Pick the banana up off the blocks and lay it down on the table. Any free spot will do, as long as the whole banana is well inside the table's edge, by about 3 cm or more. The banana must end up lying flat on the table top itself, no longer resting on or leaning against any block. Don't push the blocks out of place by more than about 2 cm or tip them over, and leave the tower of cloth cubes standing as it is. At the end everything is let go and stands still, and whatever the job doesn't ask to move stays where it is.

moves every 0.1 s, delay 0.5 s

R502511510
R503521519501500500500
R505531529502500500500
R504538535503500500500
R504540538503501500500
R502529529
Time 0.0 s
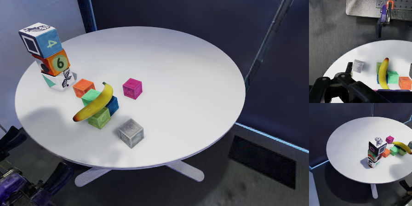C544 R452504309498599483411505545087e364428240

R502529528503501500500
R502529530504501500500
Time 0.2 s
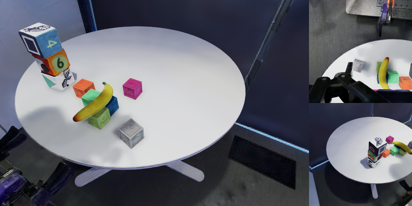C544 R453507311498599484410506544087e365428241

R502534533505501500500
R501527526504501500500
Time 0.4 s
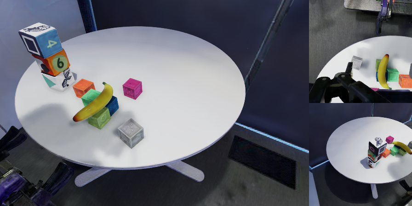C544 R454514317498599485410505543087e368427245

R501529526503501500500
R502531528504502500500
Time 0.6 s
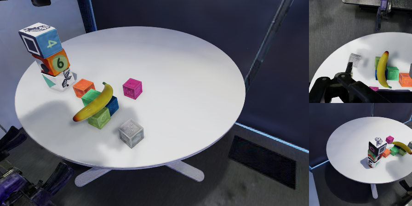C544 R454517320498599485410505543087e370426248

R502536532505502500500
R501528525504502500500
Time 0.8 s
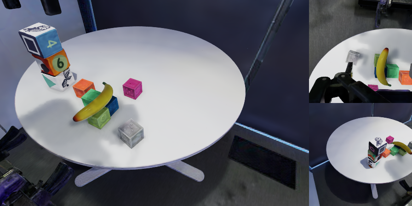C544 R455521324499599487410505543087e372426250

R501531525503501500500
R502533526504501500500
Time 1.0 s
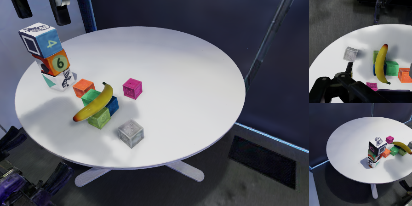C544 R456527328499599488409504542087e374425254

R502537530504501500500
R501529523503501501500
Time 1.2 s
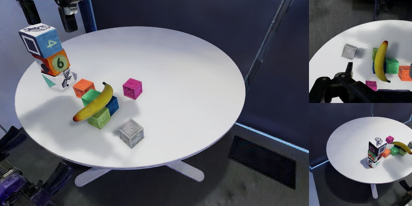C544 R456530331499599489410504542087e376425256

R501532523503501501500
R503534524504501500500
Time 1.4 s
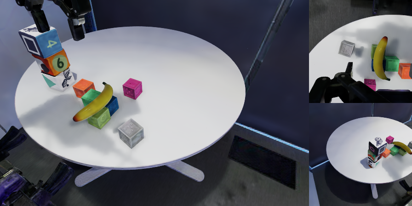C544 R457535334499600491410503542087e378425260

R504538528505501500500
R502530522503500500500
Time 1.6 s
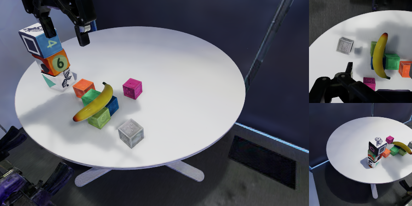C544 R457541339499600493409503542087e381425264

R502534520503500501500
R502536521503499500500
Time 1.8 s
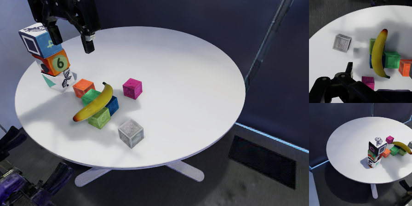C544 R457545341499600493409502542087e383425267

R504538522504499500500
R503531519503499500500
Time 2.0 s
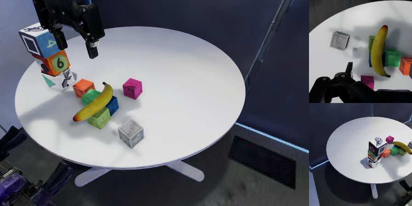C544 R458549344499600495410502543087e385426271

R503529515
R503525513
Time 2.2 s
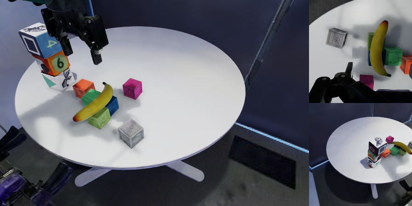C544 R458556347499600496410501543087e388427276

R503522511
R502519510
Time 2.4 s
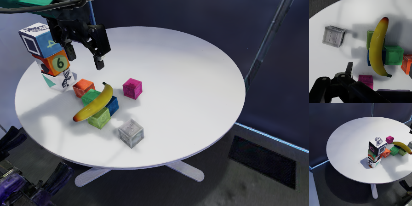C544 R458560348499600497410501543087e389428278

R502516510
R502513509
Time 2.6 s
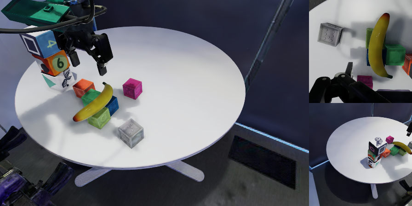C544 R458565350500600498410501543087e391430282

R502511509
R501510508
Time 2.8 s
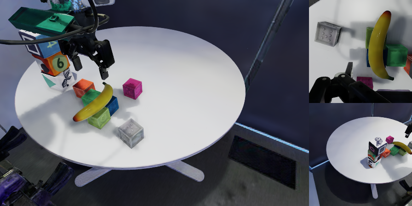C544 R458570351500600498410501543087e393431286

R501510508
R501510508
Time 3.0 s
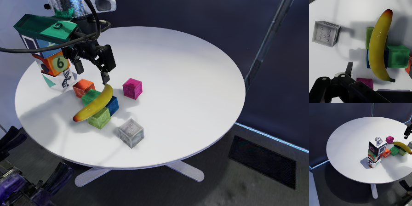C544 R459572352500600498410501543087e394432287

R501507507
R501504507
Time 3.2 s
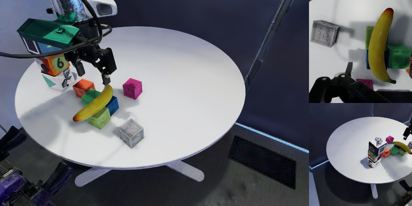C544 R459574352500600498410501543087e395433289

R501502506
R501500506
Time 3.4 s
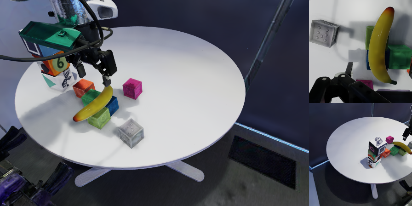C544 R459575352500600498410501543087e395433290

R501500506
R501500506
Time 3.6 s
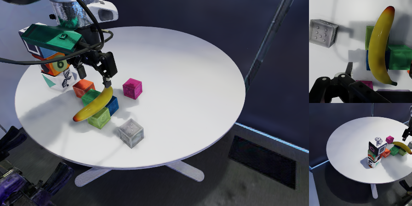C544 R459577353499600498410501543087e396434291

R501500504
R501501503
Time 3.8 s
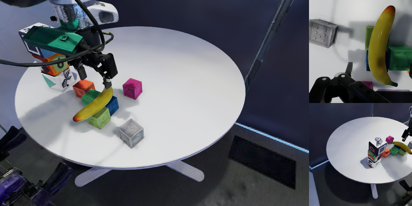C544 R459577353499600497410501543087e396434291

hold
hold
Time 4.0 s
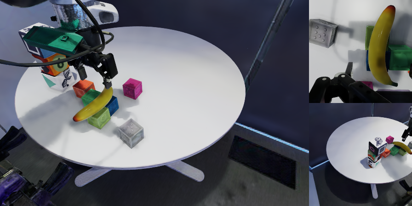C544 R459577353499600498410501543087e396434292

hold
hold
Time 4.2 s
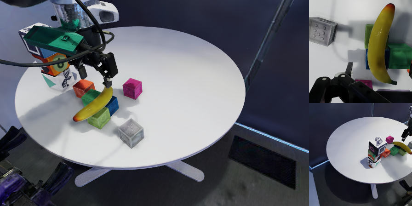C544 R459577354499600499410500543087e396434292

hold
hold
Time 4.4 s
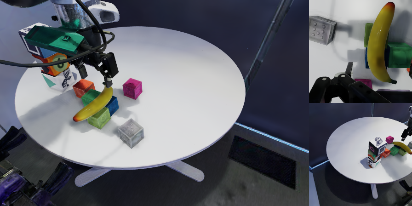C544 R459577354499600499410500543087e397434292

R500514499
R499527498
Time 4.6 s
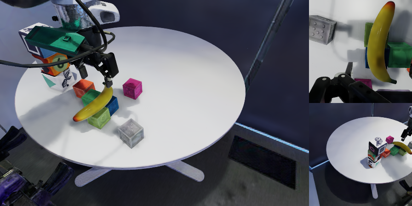C544 R459578354499600499409500543087e397434292

R499535497501501500500
R499530496
R500527496500500501479
R500522497500500501479
R500518499500500500482
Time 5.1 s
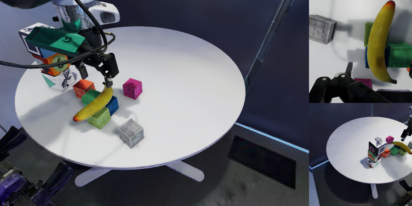C544 R459579355499600500410500543087e398435294

R501516500500500500492
R501513500
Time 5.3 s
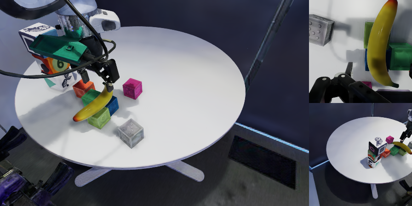C544 R459584355499600500410499543087e399437296

R501512500
R502510500
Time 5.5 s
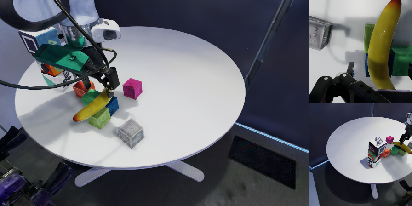C544 R459588354499600500410499543080e401439298

R502510500
R501510500
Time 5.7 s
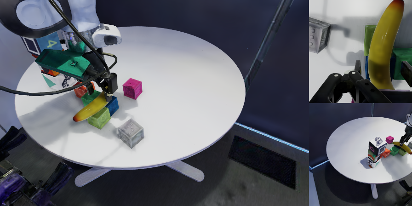C544 R459591354499600500410499543066e402440299

R501508500
R501505500
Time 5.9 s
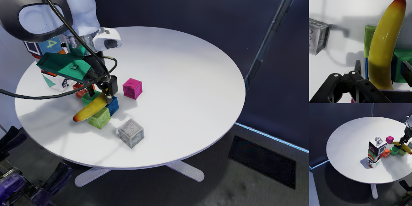C544 R458593354499600500410499543066e402441301

R501502500
hold
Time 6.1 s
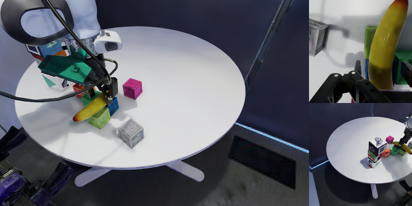C544 R458594354499600500410499543066e403442302

hold
hold
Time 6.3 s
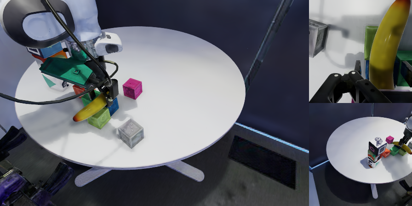C544 R459596354499600500410499543066e404443302

hold
hold
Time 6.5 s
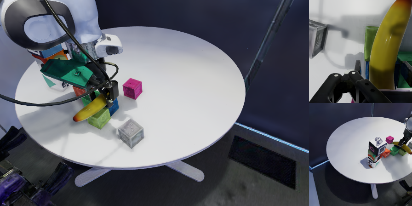C544 R459597354499600499410499543066e404443303

R500500500500500500460
R500500500500500500460
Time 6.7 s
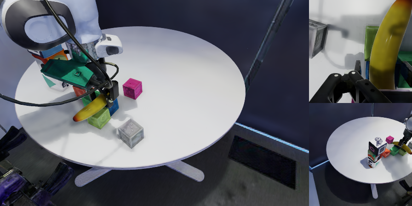C544 R459597354499600500410499543066e404443303

R500500500500500500460
R500500500500500500460
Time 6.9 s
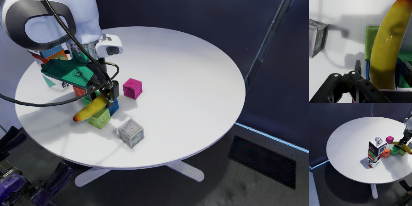C544 R459597354499600500410499543066e404443303

R500500500500500500460
R500500500500500500464
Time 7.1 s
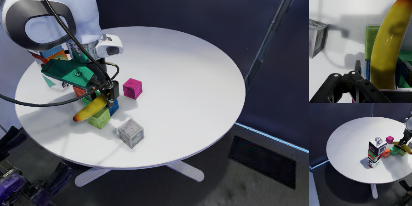C544 R459597354499600500410499543065e405443303

R500500500500500500467
R500500500500500500467
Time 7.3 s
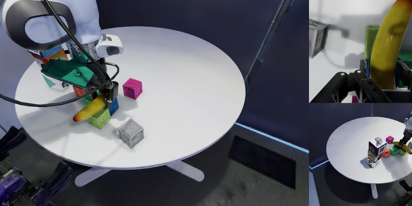C544 R459597354499600500410499543044e405443303

R500500500500500500467
hold
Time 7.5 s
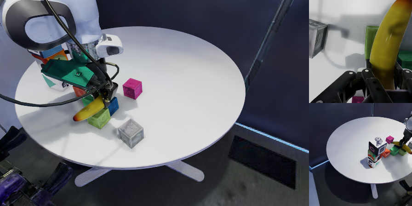C544 R459597354499600500410499543033e405443303

hold
hold
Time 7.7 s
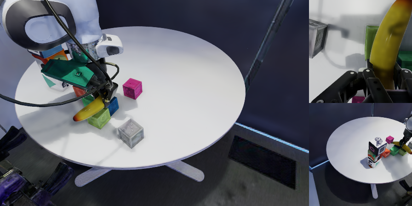C544 R459597354499600500410499543033e405443303

hold
R506488501
R513477503
R525472506
R534470505
R540471504
R544478504
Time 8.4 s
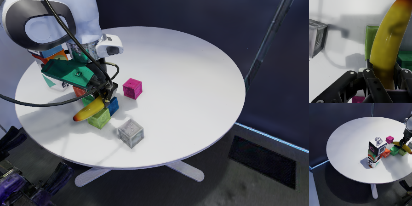C544 R459597354499600500410499543033e405443303

R545486504497500501490
R547493506497500501490
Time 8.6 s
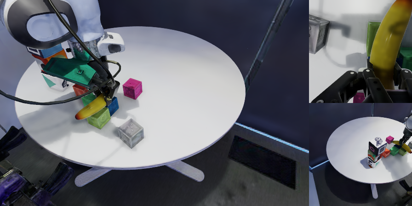C544 R462594356500600501410499543033e405443302

R533500504496499501490
R534506505496499502490
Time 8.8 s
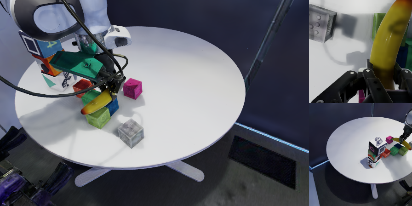C544 R468590358500600502410499544033e406443301

R537508506496499502490
R544509507496499502490
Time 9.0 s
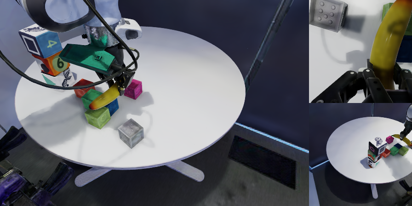C544 R473587359500600503410499544033e407443300

R534507505497499501490
R535511506497500501490
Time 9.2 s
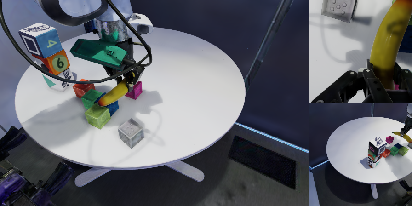C544 R480585360500600503410499544033e409444301

R535514507497500502490
R540517509497500502490
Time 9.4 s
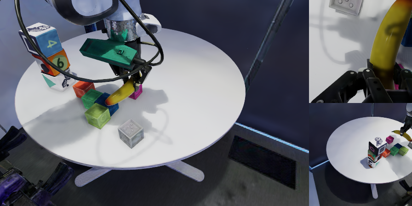C544 R485586361500600503410499544033e412447302

R531514507497499502490
R530520508497499502490
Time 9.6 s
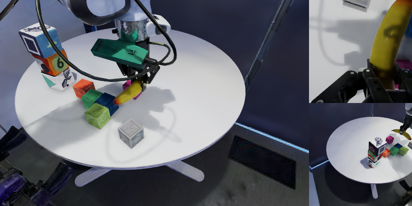C544 R490586362500600503410499544033e414449303

R530525509498500502490
R530528510
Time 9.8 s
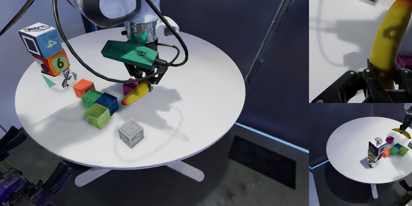C544 R496588363500600502410499544033e418454305

R524524508
R518525506498499502490
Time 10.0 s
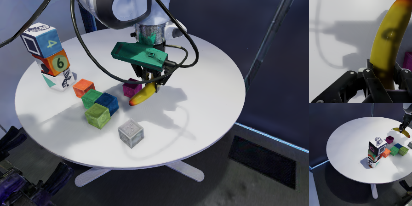C544 R501589364501600502410500544033e420456306

R512523505498499502490
R507521505498499502490
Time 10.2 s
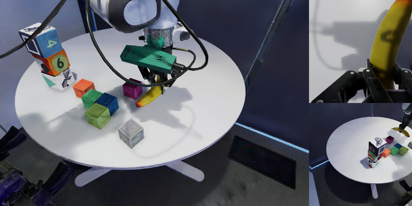C544 R505592365501600502410500543033e423460307

R505518504498500502490
R503515503498500502490
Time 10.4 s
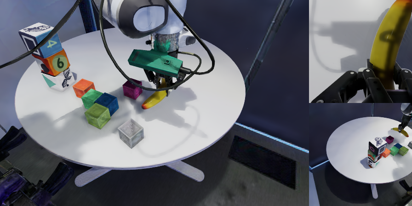C544 R510596366501600502410500544033e426465309

R503512503
R502510502
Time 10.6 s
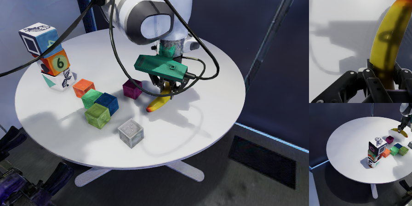C544 R513600367501600502410500544033e428470310

R502509502
R501509501
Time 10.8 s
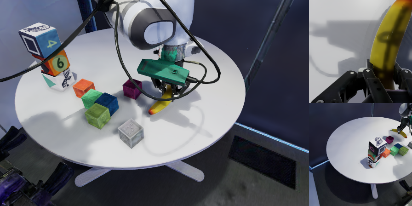C544 R514603367501600502410500544033e429473310

R501509501
R500507501
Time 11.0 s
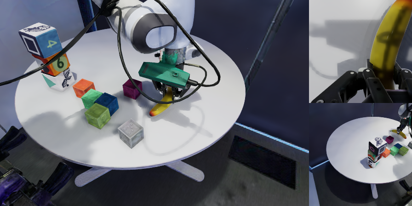C544 R515605367501600501410500544033e430475311

R499504501
R498502501
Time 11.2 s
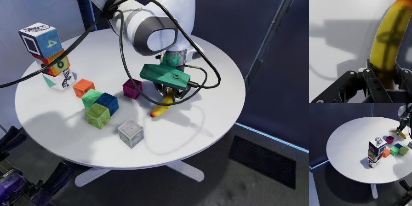C544 R515607368501600501410500544033e431477311

R497500500
R497500500
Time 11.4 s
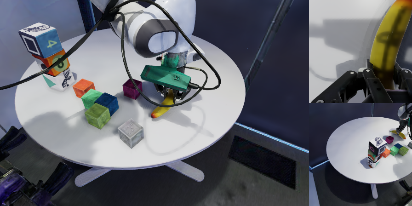C544 R516608368501600501410500544033e431478312

R497499500
hold
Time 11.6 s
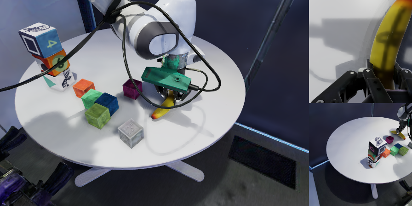C544 R516609368501600501410500544033e432479312

hold
hold
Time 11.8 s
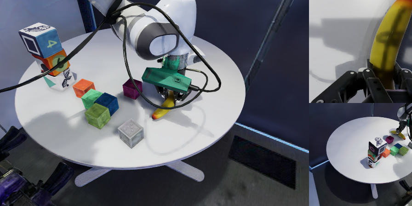C544 R516610368501600501410500544033e432479312

hold
hold
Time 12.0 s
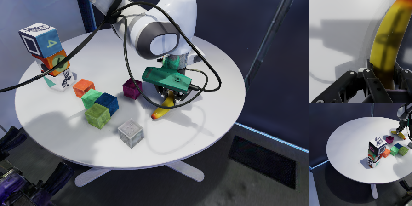C544 R516609368499600501410499544033e432479312

hold
hold
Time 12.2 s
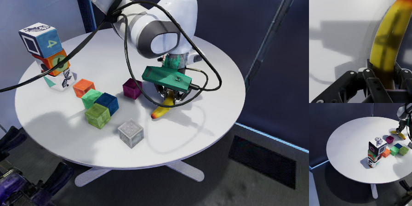C544 R516609368499600500410499543033e432479312

hold
R500500500499500500518
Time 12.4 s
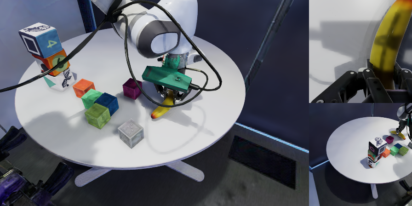C544 R516609368499600500410499543033e432480312

R500500499499500500518
R500500499500500500518
R501500499500500500511
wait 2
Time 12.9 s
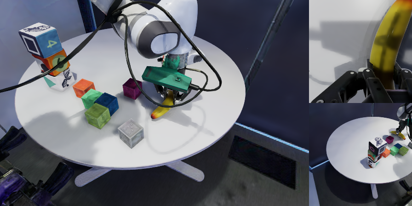C544 R516609368499600500410499543033e432480312

hold
hold
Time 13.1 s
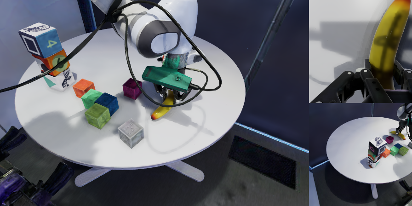C544 R515609368498600500410499543043e432480312

hold
hold
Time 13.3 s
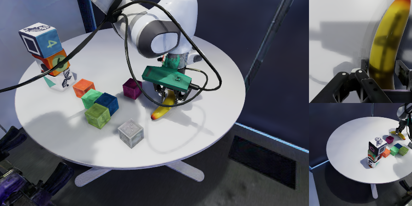C544 R515609368498600500410499543051e432480312

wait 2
R501490499500500500537
R500480499500500500537
R500461499500500500534
R498443498499500500525
R496430497499500500516
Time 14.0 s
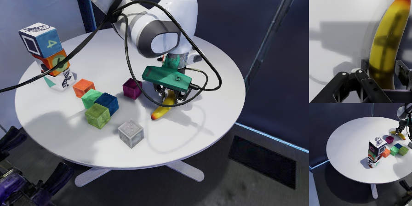C544 R516609368498600500410499543051e432480312

R494424496499500500507
R491444494
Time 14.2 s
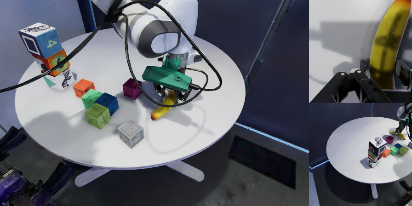C544 R516609368499600500410499543058e432479312

R488467493
R487487492
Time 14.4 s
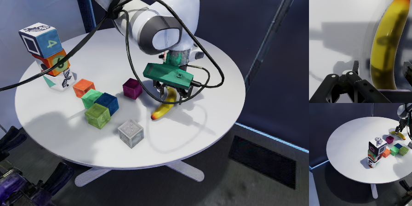C544 R517605369499600501410499543076e432478311

R488499492
R490501494
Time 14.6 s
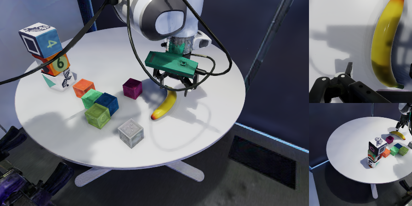C544 R518596370499600501410499543088e430473310

R492499496
R494496498
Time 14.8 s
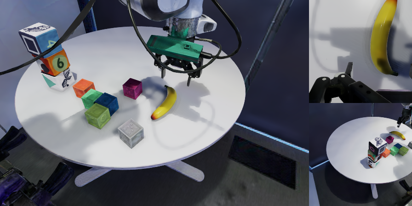C544 R519585370499600501410499543088e428468308

R496494499
R499495499
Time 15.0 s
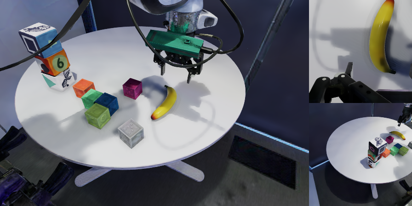C544 R518584369499600501410498543088e428467308

R501497499
hold
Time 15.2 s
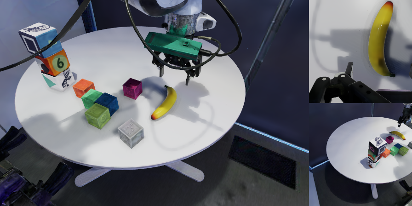C544 R517586369498600500410498543088e428467308

R502502501
R502503501
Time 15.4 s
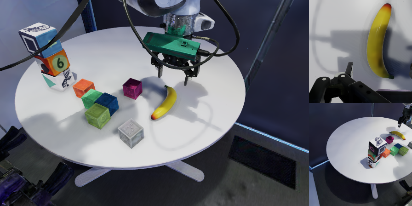C544 R516585368498600499410498543088e427466308

R501502502
R501501502
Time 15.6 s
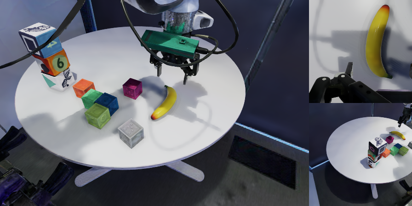C544 R515584368498600499410499543088e426465308

R501501502
R501501502
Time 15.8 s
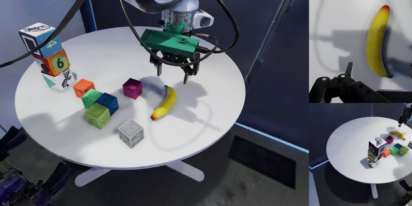C544 R515584368499600499410499543088e426464308

R501501502
R501501502
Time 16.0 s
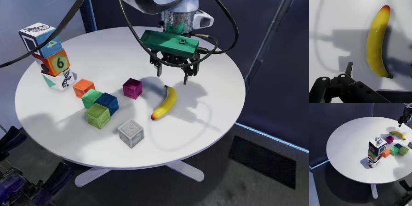C544 R515584368499600500410499543088e426464308

R501501501
R501501501
R502501501
R502501501
R502501501
R502501501
R502501501
R501501501
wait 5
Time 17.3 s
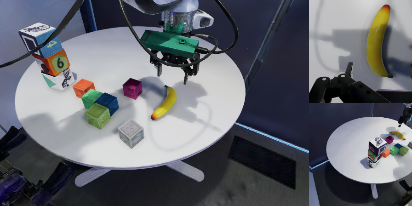C544 R516584368499600500410499543088e426465308

hold
hold
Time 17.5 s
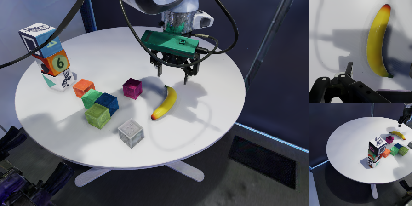C544 R516584368499600500410499543088e426465308

hold
hold
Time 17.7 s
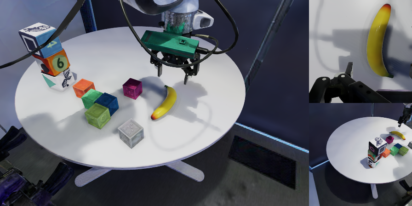C544 R516584368499600500410499543088e426465308

done
